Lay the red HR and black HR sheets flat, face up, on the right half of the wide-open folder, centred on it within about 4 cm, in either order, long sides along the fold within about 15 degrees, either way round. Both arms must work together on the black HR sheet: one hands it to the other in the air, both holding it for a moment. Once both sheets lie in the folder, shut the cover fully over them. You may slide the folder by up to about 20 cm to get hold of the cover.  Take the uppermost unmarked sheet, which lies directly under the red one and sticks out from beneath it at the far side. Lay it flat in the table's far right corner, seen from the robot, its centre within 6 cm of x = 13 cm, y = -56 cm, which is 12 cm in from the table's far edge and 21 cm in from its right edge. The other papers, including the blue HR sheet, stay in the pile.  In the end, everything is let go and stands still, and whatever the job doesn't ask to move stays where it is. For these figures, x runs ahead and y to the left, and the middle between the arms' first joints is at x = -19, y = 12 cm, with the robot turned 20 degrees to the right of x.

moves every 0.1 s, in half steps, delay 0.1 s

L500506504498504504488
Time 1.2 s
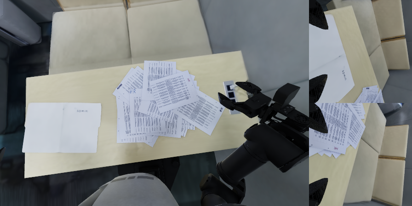C581 R580638291459560569587502549093e559629187 L338635231531558575592500462093e391616144

L497512510496508506488
L494526522489516513490e459466484
L491538531484522521495e445452483
L493556538476532526500
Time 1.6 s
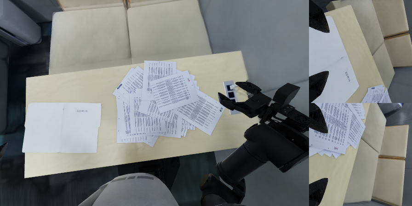C581 R580638291459560569587502549093e559629187 L337638235532564570589505455081e386613144

L492566545473538530500
L489568553471540534500
L489566555471540534500e424440550
L489566555473542534500e427436560
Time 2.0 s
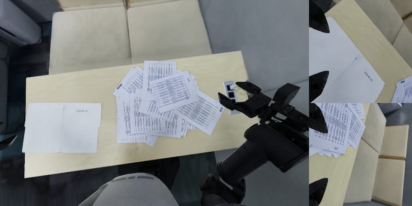C581 R580638291459560569587502549093e559629187 L334651245530582548572514432081e373603149

L488570551471542536500
L488570551471540536500
L487568553471540536500
L488568551471540536500
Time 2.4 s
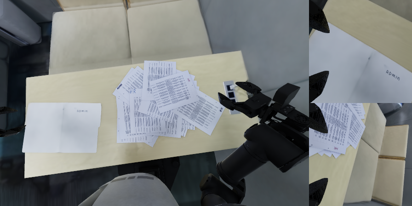C581 R580638291459560569587502549093e559629187 L331664256517596524545514412081e361593165

L488570551471540538500
L491572553475538538500
L501574558477536536500
L506566549481530531500
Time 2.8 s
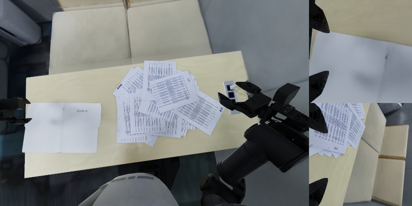C581 R580638291459560569587502549093e559629187 L327678266492600503516504401081e361593185

L506556543486526525500
L502538526491516517500
L504524518493510509500
L501510508498504504500
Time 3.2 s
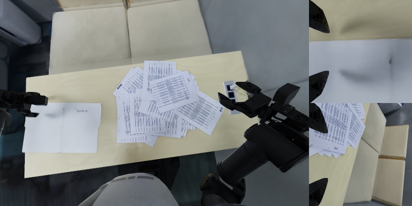C581 R580638291459560569587502549093e559629187 L327688273475597496501496400081e367598197

L502504504
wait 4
L502504500
L502506498
L500508496
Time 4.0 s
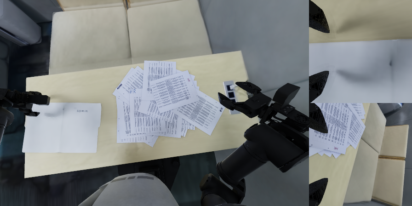C581 R580638291459560569587502549093e559629187 L327689274474597496500495400081e368598199

L501508494
L501508494
L501510494
L501510494
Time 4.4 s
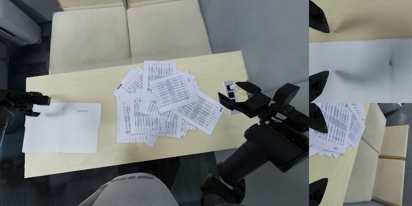C581 R580638291459560569587502549093e559629187 L327690273475597496500496400081e368599198

L501508494
L500508496
L500510496
L500512498
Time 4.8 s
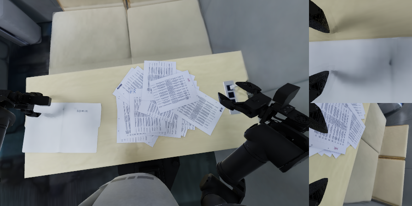C581 R580638291459560569587502549093e559629187 L327692273475597496500496400081e369599199

L500512498
L502510500
L500500500
L500500500
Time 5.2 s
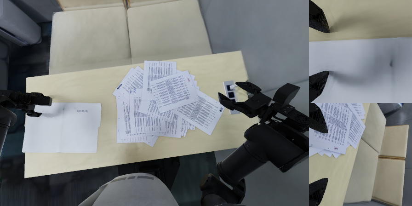C581 R580638291459560569587502549093e559629187 L327693273474597496500496400081e369599199

hold
hold
hold
hold
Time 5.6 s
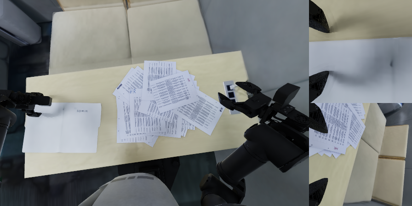C581 R580638291459560569587502549093e559629187 L327693273474597496500495400081e369599199

L501502488
L500502476
L498506472
L495508469498494500500
L493510467498490500500
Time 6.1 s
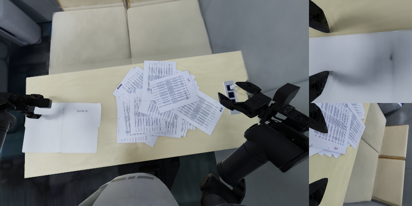C581 R580638291459560569587502549093e559629187 L327693270474597496500496400081e368599196

L489508461498490500500
L489510459498490500500
L490510457496490502500
L491508459496490500500
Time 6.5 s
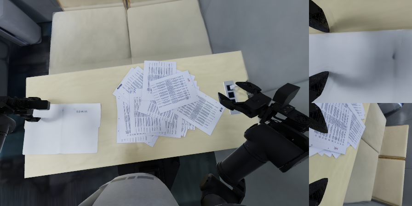C581 R580638291459560569587502549093e559629187 L325693266475597495507497400082e366599192

L493506461496492500500
L493504461496490500500
L495504461496490500500
L493504459498490500500
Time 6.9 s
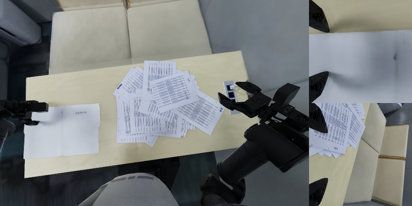C581 R580638291459560569587502549093e559629187 L324693260475597493513496401082e365599188

L493502459498490500500
L493502459498490500500
L495506463498490500500
L495506469498492500500
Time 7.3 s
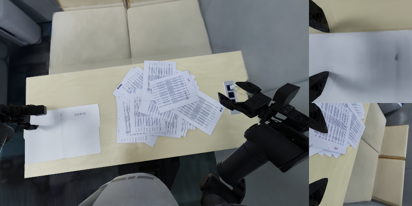C581 R580638291459560569587502549093e559629187 L322693254475597491520496402082e364598183

L497508468498492500500
L497508462498490500500
L499506460498488498500
L500506458496490498500
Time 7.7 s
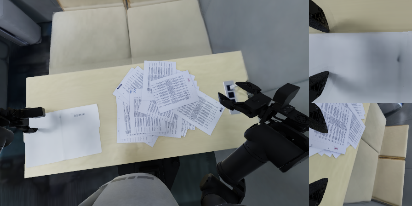C581 R580638291459560569587502549093e559629187 L321693249476597490526497404082e363598179

L500506458496490500500
L499510460498490500500
L501508464498492498500
L503504462496490498500
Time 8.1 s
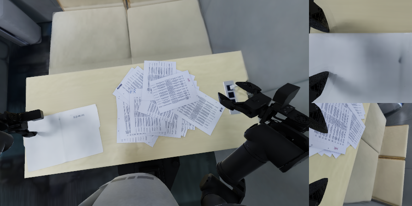C581 R580638291459560569587502549093e559629187 L321693243477597489533497406083e362597175

L504502458496490500500
L505510442496484498500e499496468
L502512448496488500500
L505514460496490500500
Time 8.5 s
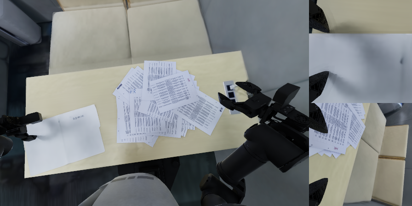C581 R580638291459560569587502549093e559629187 L320693238477597487539497408082e362596172

L507512460496490498500
L507510460496490498500
L509508469496494498500
L511508471496496498500
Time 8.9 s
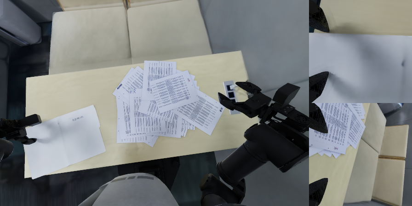C581 R580638291459560569587502549093e559629187 L320693233478596486545497410083e362595169

L511510469496494498500
L509508469496494498500
L509508471496494498500
L508506473498494498500
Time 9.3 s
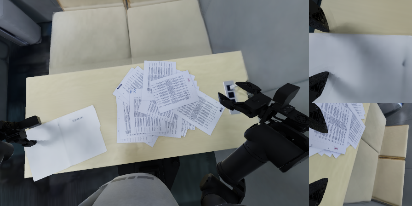C581 R580638291459560569587502549093e559629187 L321693230478596485547497412083e361594167

L508506475498494498500
L508506477
L508506479496496498500
L508504479
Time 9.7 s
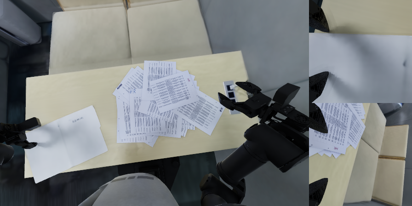C581 R580638291459560569587502549093e559629187 L321693227479596484550497413083e361594165

L508504481498496498500
L508504481
L506504482498496498500
L505504484
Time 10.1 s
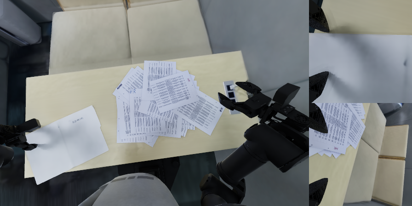C581 R580638291459560569587502549093e559629187 L322693225480597484552497414083e361593163

L506504482498496498500
L506504482
L506504482498496500500
L505508484
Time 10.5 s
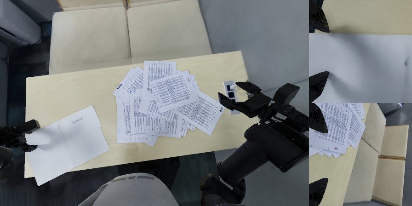C581 R580638291459560569587502549093e559629187 L322693223480597483553496415083e361593162

L505508486498496498500
L505508488
L505506488
L505504488
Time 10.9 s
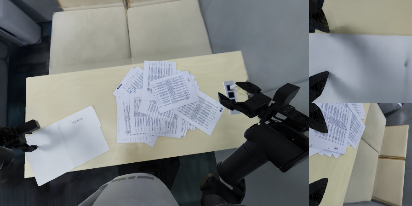C581 R580638291459560569587502549093e559629187 L322693223480597483554497416082e361593162

L505504488
L500500500500500500500
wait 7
L500488498
L500476498
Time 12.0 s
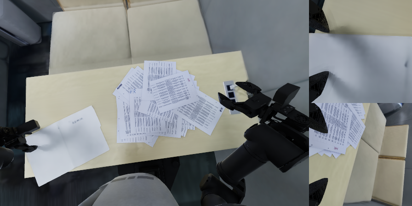C581 R580638291459560569587502549093e559629187 L322693222481597483555496416082e361592161

L510448503500500498460
L521428508502500496460
L564444524507502491460
L606470531509504485474
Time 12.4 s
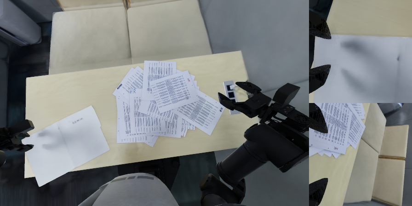C581 R580638291459560569587502549093e559629187 L326683223483597484555495416049e360589159

L632486533510506479487
L632488533512506479494
L631488535512504479500
L633488535510504479500
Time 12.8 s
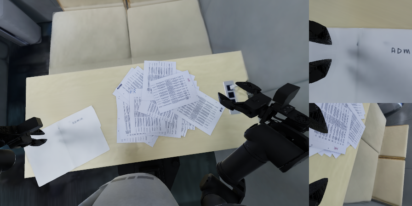C581 R580638291459560569587502549093e559629187 L351679229496600491551494414031e362592156

L633486537512506479500
L633486537512506479500
L633486535510504477500
L633486537512504479500
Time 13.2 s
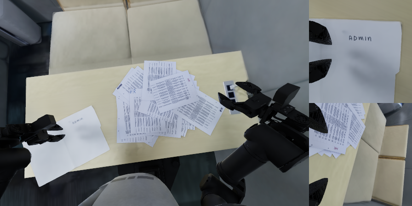C581 R580638291459560569587502549093e559629187 L378677236511599498548493413031e366598157

L633486537512504479500e518532526
L635486536510506479500e520534530
L631484535510506479500
L633486535512506477500
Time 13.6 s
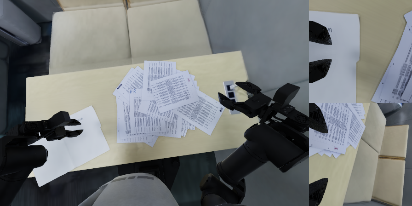C581 R580638291459560569587502549093e559629187 L404675243525597505545493411031e370606162

L633486535512506479500
L632486533512504479500
L634484533510504479500
L634484533510504479500
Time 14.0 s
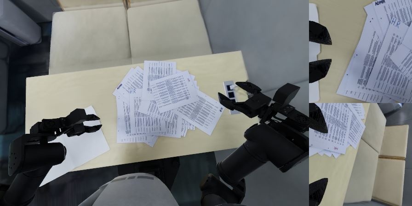C581 R580638291459560569587502549093e559629187 L430672250540591511541493409031e380616168

L633488535512506479500
L634494531510504481500
L632500529507504485500
L634504527507506485500
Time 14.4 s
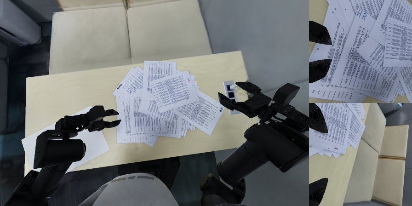C581 R580638291459560569587502549093e559629187 L457671257552584516538495407031e393625175

L632514525507504489500
L631520523505504490500
L631524519505506492500
L629526521504504494500
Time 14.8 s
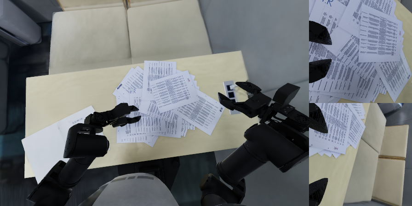C581 R580638291459560569587502549093e559629187 L484674263559579519535497406031e410630181

L629528519504504494500
L629528519504504494500
L609526515503504494500e555496537
L595522512e541492540
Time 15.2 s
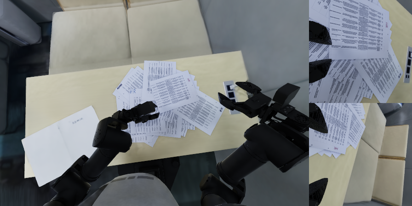C581 R580638291459560569587502549093e559629187 L509679267563575521532499405031e426632186

L557516513502502500500
L542508506
L516506501
L506502501e491498509
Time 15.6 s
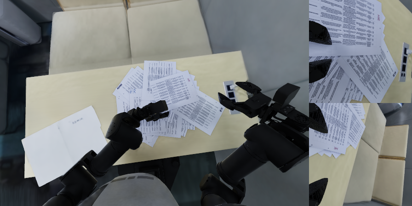C581 R580638291459560569587502549093e559629187 L521682269564574520531499405031e432631191

Le487498509
L494502503
hold
hold
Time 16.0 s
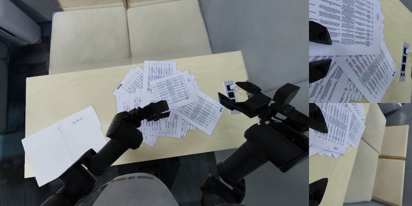C581 R580638291459560569587502549093e559629187 L521682269564574520531499405030e431630192

hold
L498504500
L498506502502500500500
L498508502
L496512498e477498510
L498512498e475496516
L494510503502498502500
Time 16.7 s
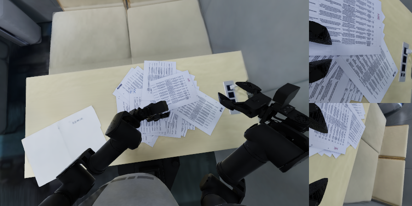C581 R580638291459560569587502549093e559629187 L521684269564574521531500405030e429630193

L498508502
L500512498
L500512498e481496514
L500512498e476494518
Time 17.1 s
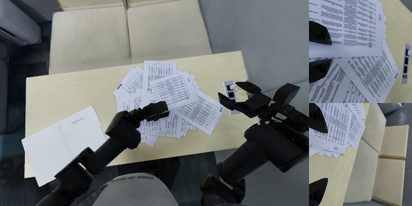C581 R580638291459560569587502549093e559629187 L521685269564574522532500405030e428630194

L494510503
L498510500
L500510500
L498512500
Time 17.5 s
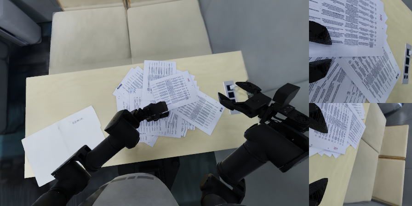C581 R580638291459560569587502549093e559629187 L521687270564574522532501405030e425629196

L498512498e483496515
L498514498e481494516
L500500500500500500500
hold
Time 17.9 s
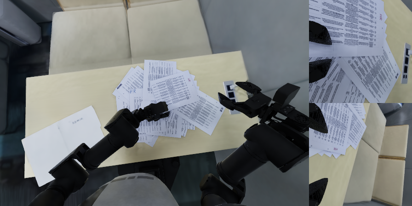C581 R580638291459560569587502549093e559629187 L522687270564573522532501405030e423629198

hold
hold
L501504492500500500470
L503504488500500500470
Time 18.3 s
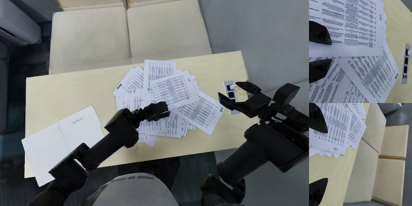C581 R580638291459560569587502549093e559629187 L522687270564573522532501405026e423629198

L503504488500500500479
L501504494500500502493
L498502496500502502492e493496507
L500478498500502500493e491494515
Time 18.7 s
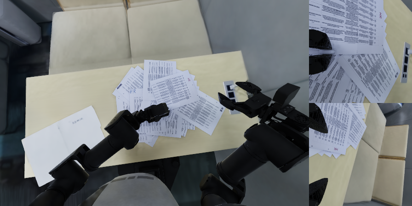C581 R580638291459560569587502549093e559629187 L522687268564573523532501405008e423629197

L498452500
L502460504
L504482502
hold
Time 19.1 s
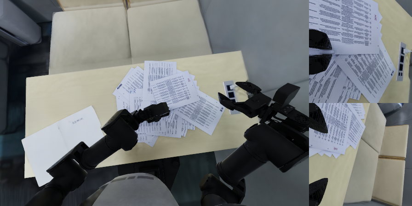C581 R580638291459560569587502549093e559629187 L522681268565573522532501405008e422628199

hold
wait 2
L492494499500502502492
L480490498500504502492
Re524492480 L456480498502512502493
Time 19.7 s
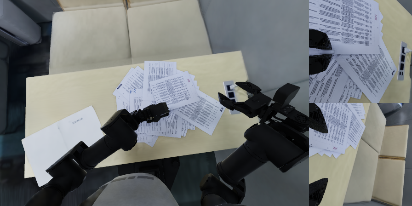C581 R580638291459560569587502549093e559629187 L521681268564574521531501405008e420628200

Re532490475 L434474496502516504492
R500502496 L406462500503522506492
L392454497503526506492
Re530488476 L377456502505528508492
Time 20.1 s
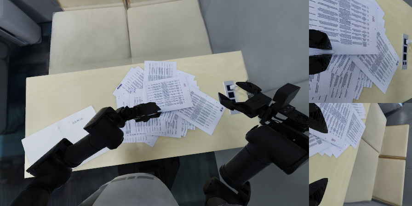C581 R580638291460560569587502549093e562628184 L507675265565575512517501401008e406623203

Re539484471 L378460500503530508492
R502504496 L371468501503532508492
L369472501505532510492
L368482499505534510492
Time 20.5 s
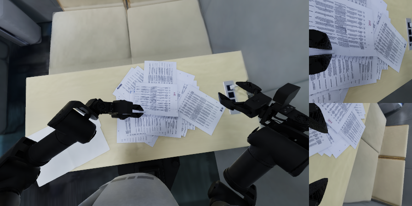C581 R580638291459560569587502549093e566627182 L482667263562578497493502400008e385612205

Re528486478 L368488499503536510492
Re528486478 L363496500503534512492
R502502496 L366496499503534510492
L368496497503536510493e469468485
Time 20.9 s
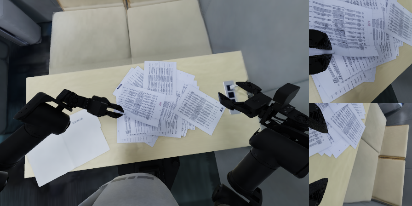C581 R580638291459560569587502549093e568625180 L456664261554582483465503406008e371600203

L368496497503536510493e479476490
L370496495503534510493
Re517490487 L366498491503532510493
Re517490487 L371498485505532508493
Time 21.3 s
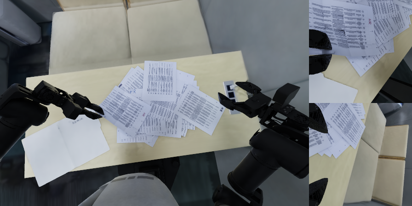C581 R580638291459559569587502549093e569625179 L430664257541586470440501420008e366594201

L373500477505530508493
L376502467505528508493
L377504461505528508492
L379510456507526507493
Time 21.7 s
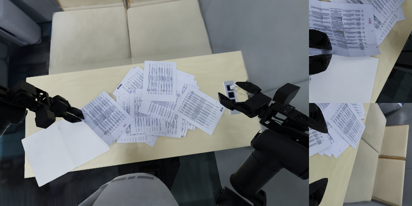C581 R580638291459560569587502549093e571624178 L405663251529589466423501437008e362588198

L381514454507524507492
Re515492489 L386534450507518509493
Re515490489 L394550451509514509493
R497508492500498498460 L412562454509510507493
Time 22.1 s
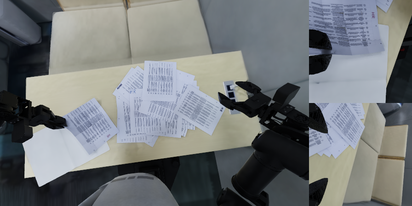C581 R580638292459559569587502549093e571624177 L382668242518593468413500451008e358584193

R489512487500498498460 L429566464509504507493
R476530472500498496460 L452564474508500505492
R467540461501496492460 L466558479506500503492
R451560444499494492475e469484411 L481544488
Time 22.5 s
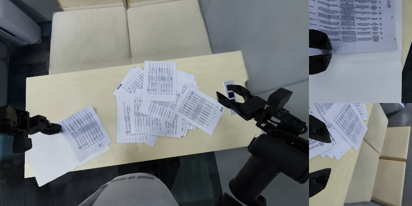C581 R577642288460560569586499551051e569623171 L368681236513596474411499454008e358585189

R443568433501492488485e469470395 L493532493502500500493
R437580420499488490494 L498516498502500500523
R437584420497488490500 L500506498500500500523
R443586421495486492500e497444417 L502500500500500500519
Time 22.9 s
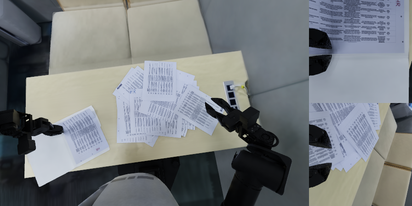C581 R566655275461563567582490557031e562618153 L366687234512596475411500455017e358586189

R445586421493482493500e524438430 L502500500500500500507
R459596420484472495500 L500488500
R466598427480464498500 L496476498
R483582444480466500500e585472521 L492452495
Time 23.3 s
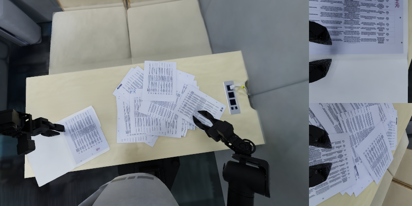C581 R556673260454569555569490571031e565610143 L366685234513596475411500454030e358585188

R490568457480470502500e583478533 L490436497
R496544472486478503500 L488444499
R495528484492488503500 L492462497
R498512496 L498482498
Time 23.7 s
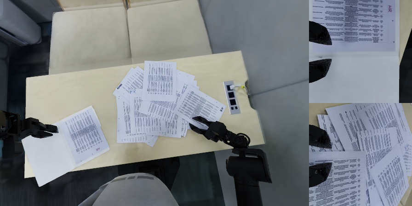C581 R554685252444575537554499584031e577607148 L365675234513596475411500454030e355580185

L498494500
hold
hold
hold
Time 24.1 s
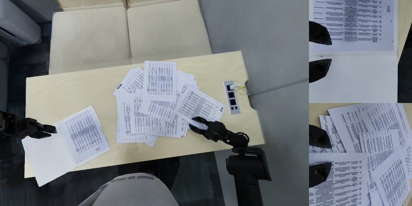C581 R554686251444575535553500585031e578607149 L365673233512596475411500454030e355579185

hold
hold
hold
hold
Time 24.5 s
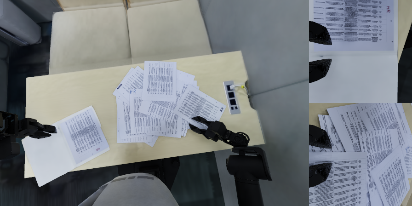C581 R553686252443574535553500585031e578607149 L365673234512596475411500454030e355579185

R500502500
R498506502
R498508502
R498508502502502500500
R500508504
R498510502
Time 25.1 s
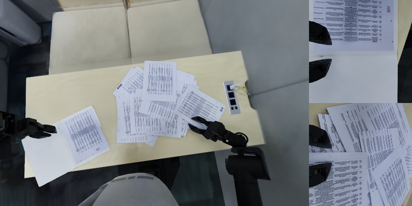C581 R553687252443574536554500584031e578607149 L365673234512596475411500455030e355579185

R500508502
R500508502
R500508502
R500508502
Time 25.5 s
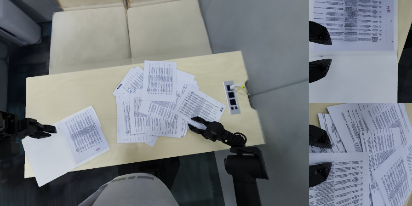C581 R553689252443574536554500584031e577608149 L365673234512596475411500455030e355579185

R500508502e508498505
R500500500
R500500500
hold
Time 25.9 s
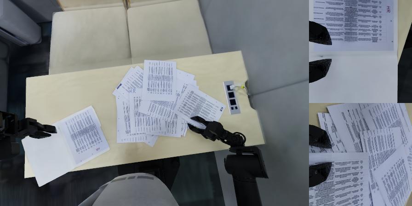C581 R553689252443574537554499584031e578608150 L365673234512596475411500455030e355579185

hold
R496502496500500500470
R493502489500500500470
R493502487500500500479
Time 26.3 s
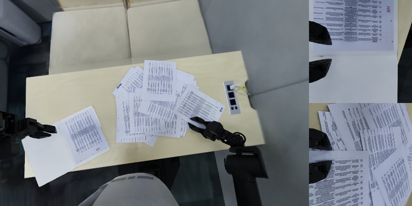C581 R552689252443574537554499584015e578607150 L365673234512596475411500455030e355579185

R499502492500500500493
R500502496500500500493
R500478498500500500493
R500452496
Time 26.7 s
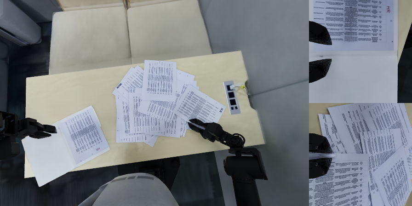C581 R552689251443574537554499584008e578607148 L365673234512596475411500455030e355579185

R500460500
R500486500
hold
hold
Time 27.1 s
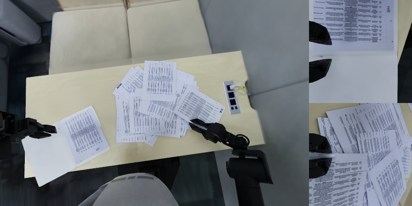C581 R552684251443574537554499584009e578605147 L365673234512596475411500455030e355578185

hold
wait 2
R502488502 L506496503502498500536
R504478504 L511492507504498498536
R507450513502500504492 L523480516506498497528
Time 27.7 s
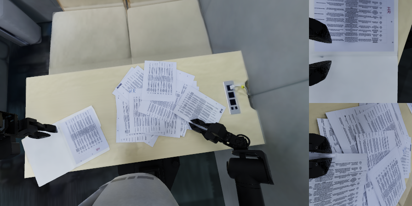C581 R552682251443573537554499584009e578605146 L365673234513596476411500454047e354578184

R509430515503500506492 L534470523510496497511
R514402521507500507492 L547456532516496495500
R514386523509500511492 L557448537519496494500
R516376523515500515492 L565440544521494494500
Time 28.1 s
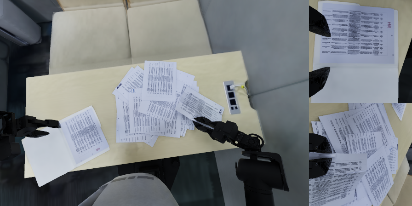C581 R553666254439569539554501584009e579603146 L373666240517597485413507451066e353572181

R516376521516502519492 L568438546521494494500
R516374521516502523492 L570436546523494494500
R514372521518502524492 L570436546523494494500
R510372521520502524492 L570436546522494496500
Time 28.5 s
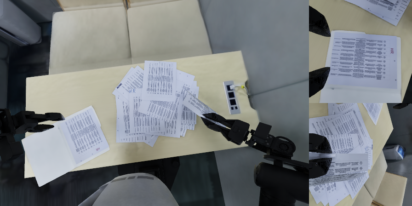C581 R555640257428553545554501584009e579604146 L387653250522598501417519448066e351564177

R506374523520502526492 L572436548524494496500
R473392534518502522492 L574434546524496496500
R442408545515502517492 L574436546524496496500
R407444550509502511492 L576436549526494496500
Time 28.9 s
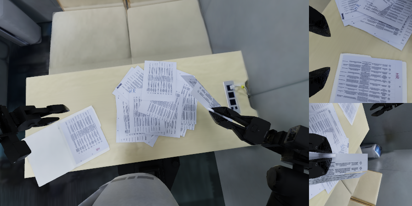C581 R552617263422535551555501583009e578607149 L401641260524595519420530448066e351559175

R391478553506502503492 L574436548526494498500
R379494550 L576436549526494500500
R377496550 L580438549526494498500
R377496550502500500492 L582438547528496498500
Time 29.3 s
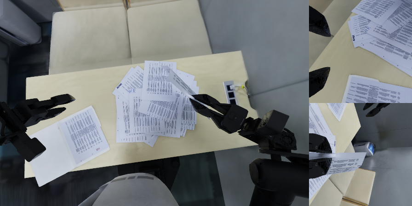C581 R531612274422531554557501582009e578613157 L416628270523590537424540449066e351562177

R377496550 L582436547528496500500
R375494550 L584436547528496498500e529612561
R377492550502498500492 L586436547528496496500e544622570
R377492550502500500492 L586438546527494494500
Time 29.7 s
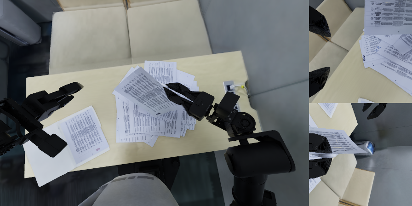C581 R507613284423532556559501581009e577619173 L430616281519581555425548455066e355577187

R375490550 L588436546526494496500
R377492550502500502492 L585440543524496496500
R379494550 L581444539522496496500
R396494541 L563456534518496498500
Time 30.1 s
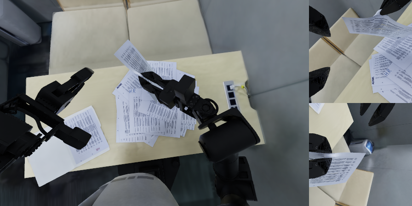C581 R484613295424531557560501580008e569626194 L445603290516569571428557460066e367594203

R413496535502500500492 L554466527514498499500
R442498525 L535478519510498499500
R461498515 L525484512506500499500
R485500511e498496520 L510494505
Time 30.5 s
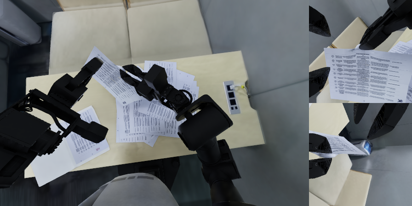C581 R468613301424530557560501580008e559628205 L454597295515562577429561465066e376598212

R496500506e505496512 L504496502
R502500504
hold
hold
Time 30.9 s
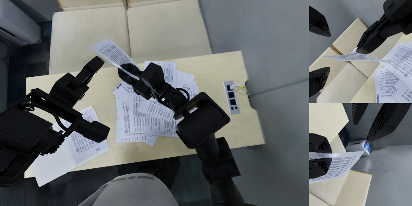C581 R467613302424530557560501580008e559627207 L455597296515562577429561465066e377599213

hold
hold
hold
hold
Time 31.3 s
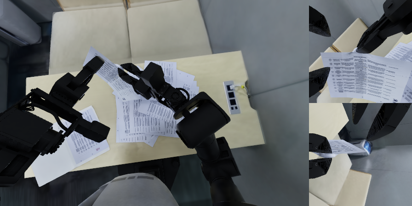C581 R467612302424530558561500580008e559627207 L455597296515562577429561465066e377599214

hold
hold
L501508510500500500479
L502516518500500500479
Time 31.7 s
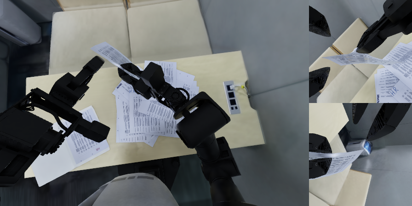C581 R467612302424530558561500580008e559627207 L455597296515562577429561465064e377599214

L505532537500500500484
L508546551500500500494
L505556555
L507556555
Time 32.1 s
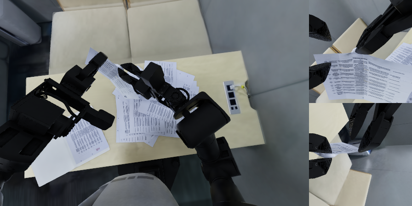C581 R467612302424530558561500580008e559627207 L456603305515561578429562465046e379600214

L505542541
L504530526
L503514512500500500460
L502504504500500500460
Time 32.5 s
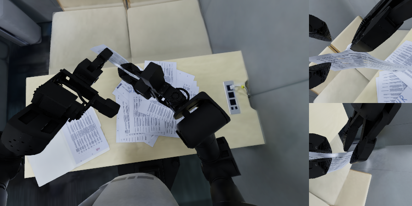C581 R467612302424530558561500580008e559627207 L457610312514561578429561465041e381602215

L502500500500500500464
R504496502 L498502498500500500483
R504496504 L496504498500500500491
R504496502 L496506498498500502491
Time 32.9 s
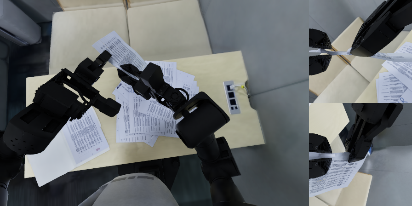C581 R467613301424531557560501580008e559627207 L457609313515560578430562466010e382602216

R504498502 L496506498498500502491
R504498504 L496506500
R504498504 L496506500
R504498504 L496506500
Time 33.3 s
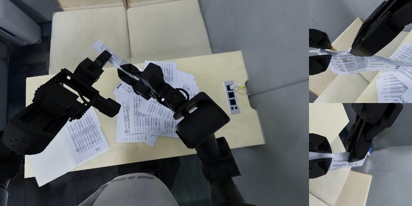C581 R467613301424531557560501580008e559627207 L458609313515560578429562466010e382602216

R502498502 L496506498
R502498502 L496506498
R504498504 L496506500
R504498504 L496506500
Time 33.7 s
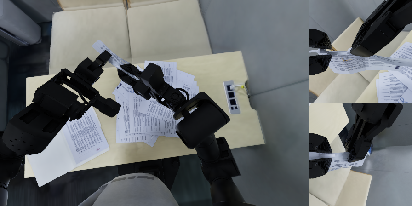C581 R467613301424531557560501580008e559627207 L458609313515560578429562466010e382602216

R502498502 L496506498
L496508498
R502498502 L496508500
R502500502 L496506500
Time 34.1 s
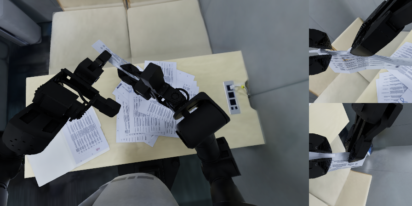C581 R467613301424531557560501580008e559627207 L458609313515560578429562466010e382602216

R502500502 L494506497
L494508497
L496508498
L496508498
L496508498
L496508498
R502500502500502500524 L496508498
R502500502500502500524 L496508498
R500500500498500500520 L496508498
R491504489496496500508
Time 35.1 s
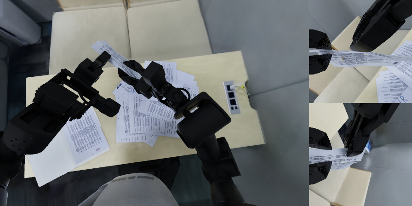C581 R469612303425531559562500578027e559627207 L457610312514561578429561465008e381602215

R491502491
R495502494
R496502496
hold
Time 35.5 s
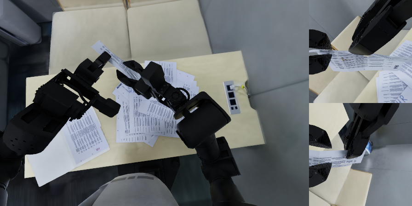C581 R468613302425531558561500579031e559627207 L457611312515561578429561465008e381602215

hold
hold
R509496493
R517492485
R547488472502498496500 L493504491498502498493
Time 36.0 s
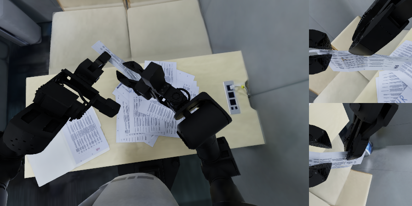C581 R468612301424531557561501580031e560627207 L457611312515561578429561465008e381602215

R569488462505496492500 L485510485496504496493
R575516486514486473500 L465522465492508495493
R568544508522474458500 L452532450491512493493
R564562526525472448500 L430544432487514491493
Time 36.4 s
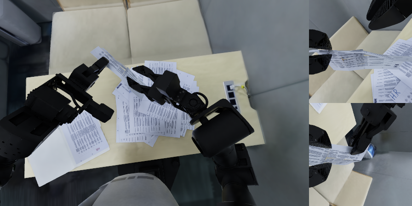C581 R480612296423536553552488585031e574622205 L453614307522564574430563467008e374599208

R556566529525470448500 L419552419483518489493
R554566531522468450500 L409556416481518488493
R556568531522470450500 L405558416481518490493e431380390
R556564531525472448500 L403560415481518490493e452366410
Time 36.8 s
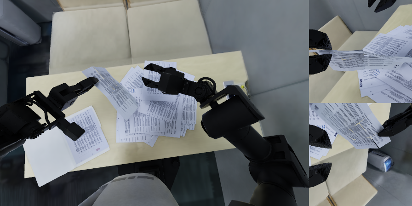C581 R490624301428554544522458588031e593604213 L440624290540569561432567469008e357582187

R554564529525470448500 L403562415481518490493
R552562530524470450500 L401564415481518492493
R553562533524470450500 L401566413479516492493
R552562528522470452500 L399564417481514492493
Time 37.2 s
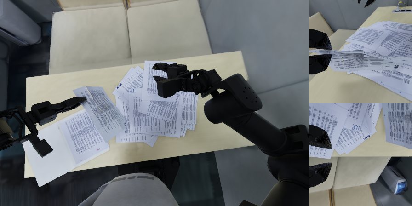C581 R501637307442571541483441579031e599593219 L424635272555570544434570472008e351559174

R554564527522470452500e494492518 L398560421484512495493
R554568523520468450500e493498515 L392556423488508497493
R551568518520468452500 L392552427490506497493
R551570516520468452500 L392558429492504499493
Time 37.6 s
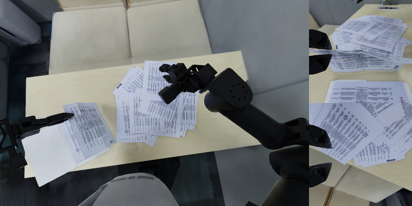C581 R511650311460582541445442560031e598591223 L404646255563571532435571472008e351550173

R553576513518468449500 L393562435494502499493e500500504
R549578508516468449500 L403578440
R548578504516468449500 L408590448
R548578504516468449500 L429598460
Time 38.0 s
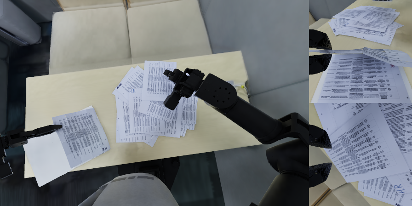C581 R521665314480587546415462535031e596591226 L384659243564571529435570472008e351553173

R548578502514468451500 L443602467
R542568502512472457500 L463590481
R536558501511476465500 L477576492
R522540502508484477500 L488552501
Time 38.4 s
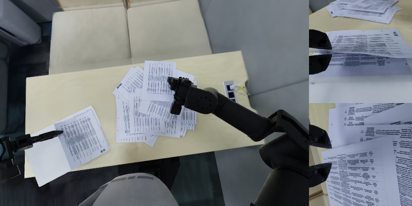C581 R530679315499585553401491512031e593594229 L373678236564572528435570470008e352568173

R514526499503490484500 L494534503
R506510501503494492500 L496516504502500500517
R506504501e499508494 L498506504500500500517
R504502502 L498502504500500500514
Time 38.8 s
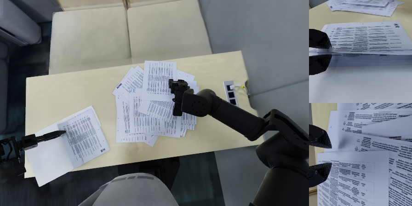C581 R533683314503583556400500505031e592595229 L372684236564571528435570470014e353575174

L500502504500500500506
hold
hold
hold
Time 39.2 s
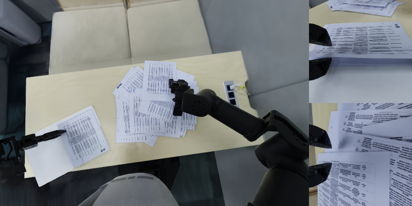C581 R533684315503583556400500505031e591596228 L372685236564571528435570470024e353576174

hold
hold
hold
L489496493
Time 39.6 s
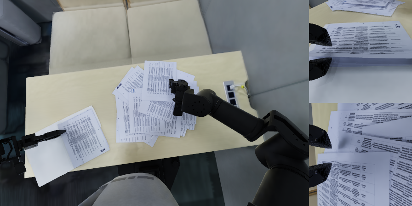C581 R533684315503583556400500505031e591596228 L372685236564571528435570470024e353576174

L479492488
L452486470
L432482454500498500500
L423486419501492506532
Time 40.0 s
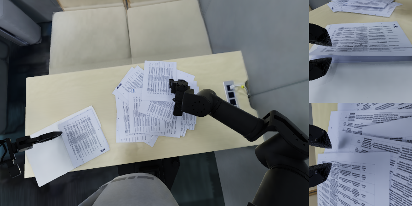C581 R533684315503583556400500505031e591596228 L366682233565570529436571471024e353573173

L429490392503488508532
L436498358499490508524
L444502353499490506509
L444502351499488506500
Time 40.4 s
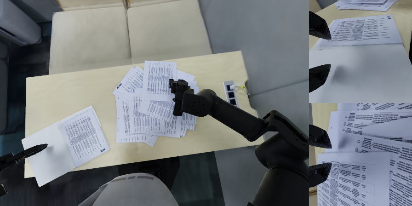C581 R533684315503583556400500505031e591596228 L352679215559571539435570470055e351561171

L444500357499488506500
L442498359499488508500
L441498363501486508500
L448504359501486506500
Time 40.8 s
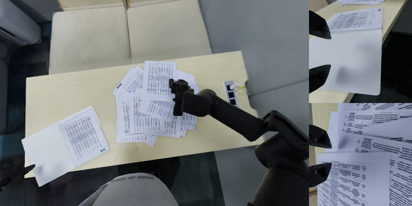C581 R533684315503583556400500505031e591596228 L340678189552572547435568467056e351560168

L452508357501488506500
L477526388499494506500
L503544416
L518540459502500500500
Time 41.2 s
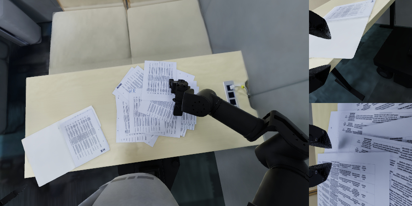C581 R533684315503583556400500505031e591596228 L333681166546573551434566464056e353570160

L518530481500502500500
L508514495
hold
hold
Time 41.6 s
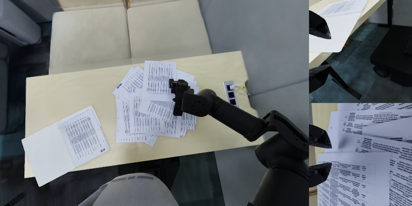C581 R533684315503583556400500505031e591596228 L335686162546573551434566464056e355575157

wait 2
R498502498500502500500
R498506498
R498508498500504500500
R498508500
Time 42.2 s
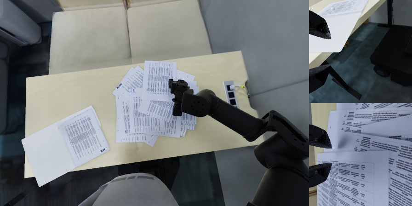C581 R533684315503583556400500506031e591597228 L335686162546573551434566464056e355575157

R496510498498504500500
R498510498
R500510498
R500510498
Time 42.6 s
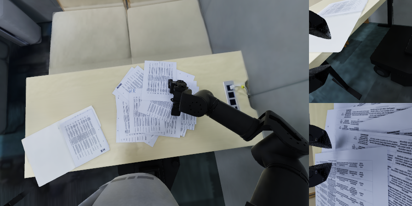C581 R532686315505583555400500508031e590598229 L335686162546573551434566465056e355575157

R500510498
R498510498
R500510498
R498508500
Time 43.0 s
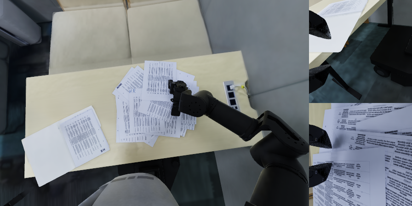C581 R533688314505583555400500509031e589598229 L335686162546573551434566465056e355575157

R498508500
R498510498
R500510498
R500500500
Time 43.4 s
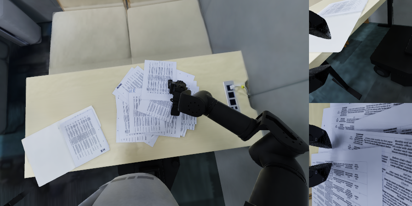C581 R532689315505583556400500509031e589599229 L335686162546573551434566465056e355575157

R500500500
hold
hold
R506502499500500500469
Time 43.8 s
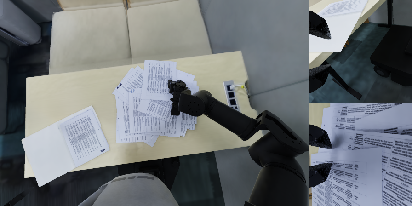C581 R532689315505583556400500508031e589599229 L335686162546573551434566465056e355575157

R512502497500500500469
R514502497500500500478
R506502497500500500492
R502502496500500500492
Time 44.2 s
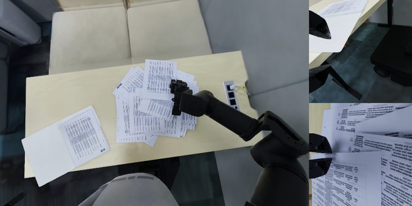C581 R534688316504583556400500508008e590598228 L335686162546573551434566465056e355575157

R500476496500500500492
R500452496
R500460504
R497482506
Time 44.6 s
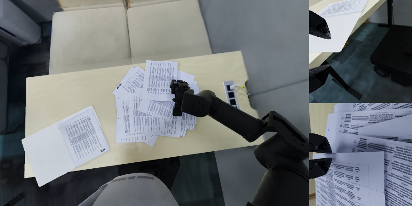C581 R534684315505583555400500508008e591596228 L335686162546573551434566465056e355575157

hold
hold
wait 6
R512498501500506500492 L505506506
R522498502500512500492 L513510511
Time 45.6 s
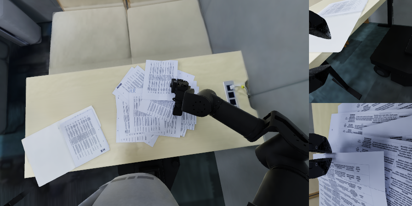C581 R534683315505583556400500509009e592596228 L335687162546573551434566464056e355575157

R548496504500528500492 L525518518502500500500
R566494504500540500492 L530522525
R590494506500550500492 L538524527502502498500
R604494505498558500492 L540522527
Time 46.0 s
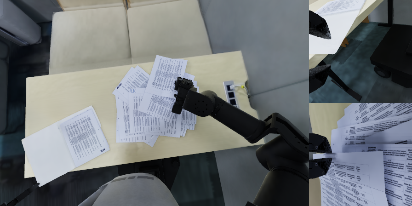C581 R545681316517583553405499532009e592597227 L340691165546573551434566465056e355575158

R612492506498564500492 L532516521
R608490507500564500492 L525508514
R606494505500562500492 L515492509
R608496503500562500492 L513480507
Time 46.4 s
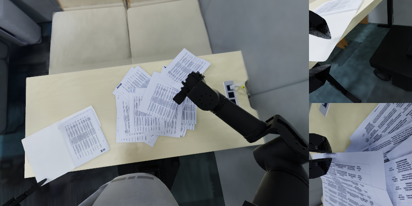C581 R568679317540583539429500571009e591598226 L346694169546572551434567466056e354573159

R600504499500554500492e480520502 L508454501
R589508498500546500492e480518504 L506434497
R583518489500542500492 L508410497496502498484
R580524485500538500492 L512398501494502497484
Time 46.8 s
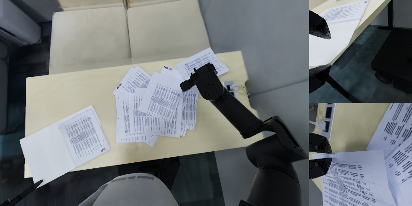C581 R588680316551583522460500592009e588601227 L348683171547572552434567467054e352563164

R574532480500534500492 L523388514490506499472
R568536478500530500492 L534384525484510499480
R548530482500520500492 L548392544475512508477e536362617
R533522487500514500492 L559402557471514516485e563358636
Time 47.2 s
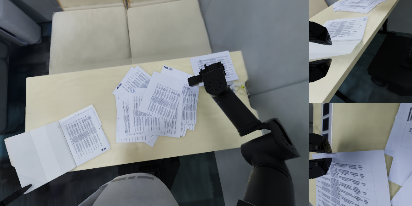C581 R602686312555583510482500598009e585603228 L353662175548576543431564464026e355539179

R514510495500506500522 L578420571464514525491
R504504498500502500522 L582436573457510534500
R500500502502500500519 L590450574457508536500
R500500502500500500508 L595462568455510536500
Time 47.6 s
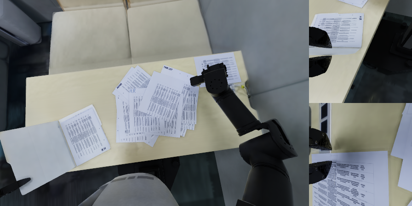C581 R605688311556583507487500599025e585604228 L365647189531594516418535455015e376512205

R500490502 L603480565457508538500
R500480502 L609490565460510543500e668444528
R498452498502500500515 L621508559470510546500e598450478
R497432494502500500515 L627518569484512547500
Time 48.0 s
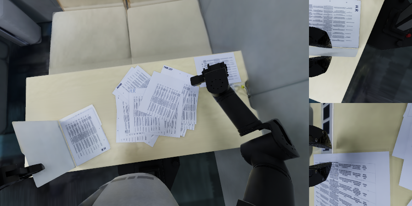C581 R605685310556583507487501599031e586603227 L382644201498599486413491451015e410500221

R488418473502500500512 L629536559488512543505
R476414452500500500505 L624552553488514543505e526576591
R474426448 L621572542489514535514e512622613
R478438454 L621586540492512525512
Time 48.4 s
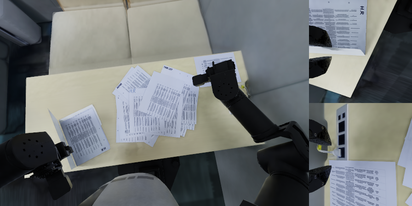C581 R602668303556583507488500599044e595597222 L402651215462590479422456456020e419507230

R485460469 L602594529495508516508
R492476481 L586598523497506508500e500656566
R497490492e514476501 L561588513e492634544
R500496498e509478507 L548580506498500500500
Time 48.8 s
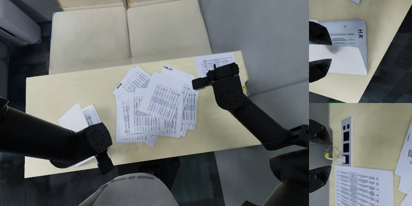C581 R599661297555583507487500599044e599592219 L420669223450584480426446460029e421536247

R500496504 L539572509
R498498504 L541568514e497590508
L553536519e492564503
L561506519498498496500
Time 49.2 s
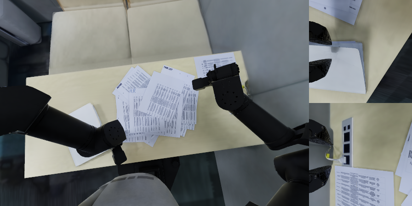C581 R600661297556583507487501599044e600590220 L428682226449584480426445461029e421552250

Re506486504 L551462518505500486516
Re506484504 L527426510510502479516
L512410505512500477512e396440475
L504412500512500479500e384452466
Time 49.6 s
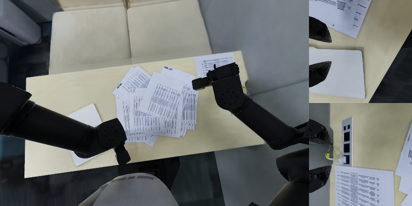C581 R599660298556583507487500599044e601589221 L436673230457589485421455459043e415548248

L505438490506498482500
L504458496503500488500
L502482498
Re506486503 L502494498
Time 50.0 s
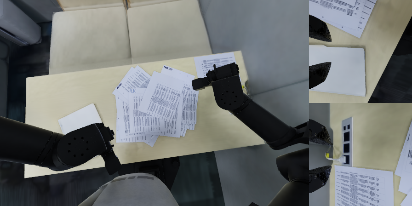C581 R599661297556583507487500599044e601588221 L436662230467594488417465456045e400541244

Re506488503
hold
hold
hold
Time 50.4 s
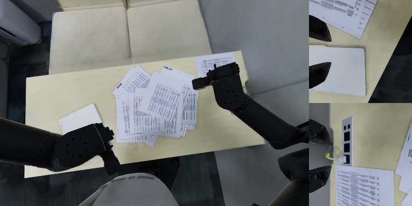C581 R599660298556583507487500599044e601587222 L437661230467594489417466456045e399541243

hold
hold
hold
hold
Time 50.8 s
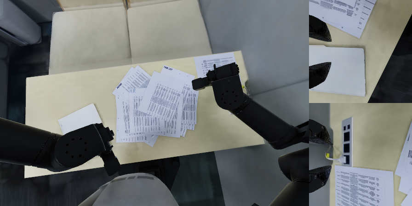C581 R599661297556583507487500599044e601587222 L437661230467594488417466456045e399541243

hold
hold
hold
hold
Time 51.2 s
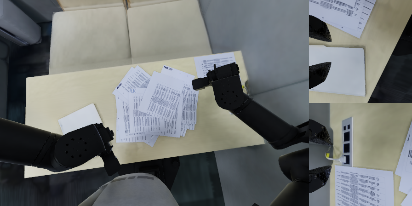C581 R599661297556583507487500599044e601587222 L437661230467594488417466456045e399541243

hold
hold
hold
hold
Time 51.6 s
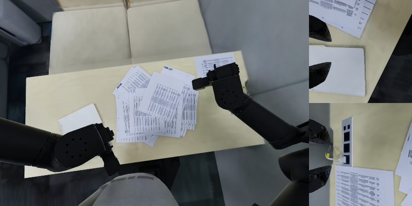C581 R599661297556583507487500599044e601587222 L437661230467594488417466456045e399541243

hold
hold
hold
hold
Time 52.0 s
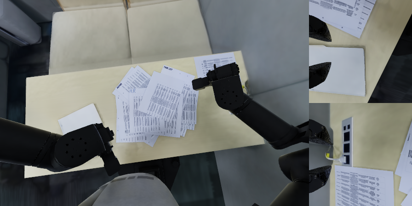C581 R599661297556583507487500599044e601587222 L437661230467594488417466456045e399541243

done
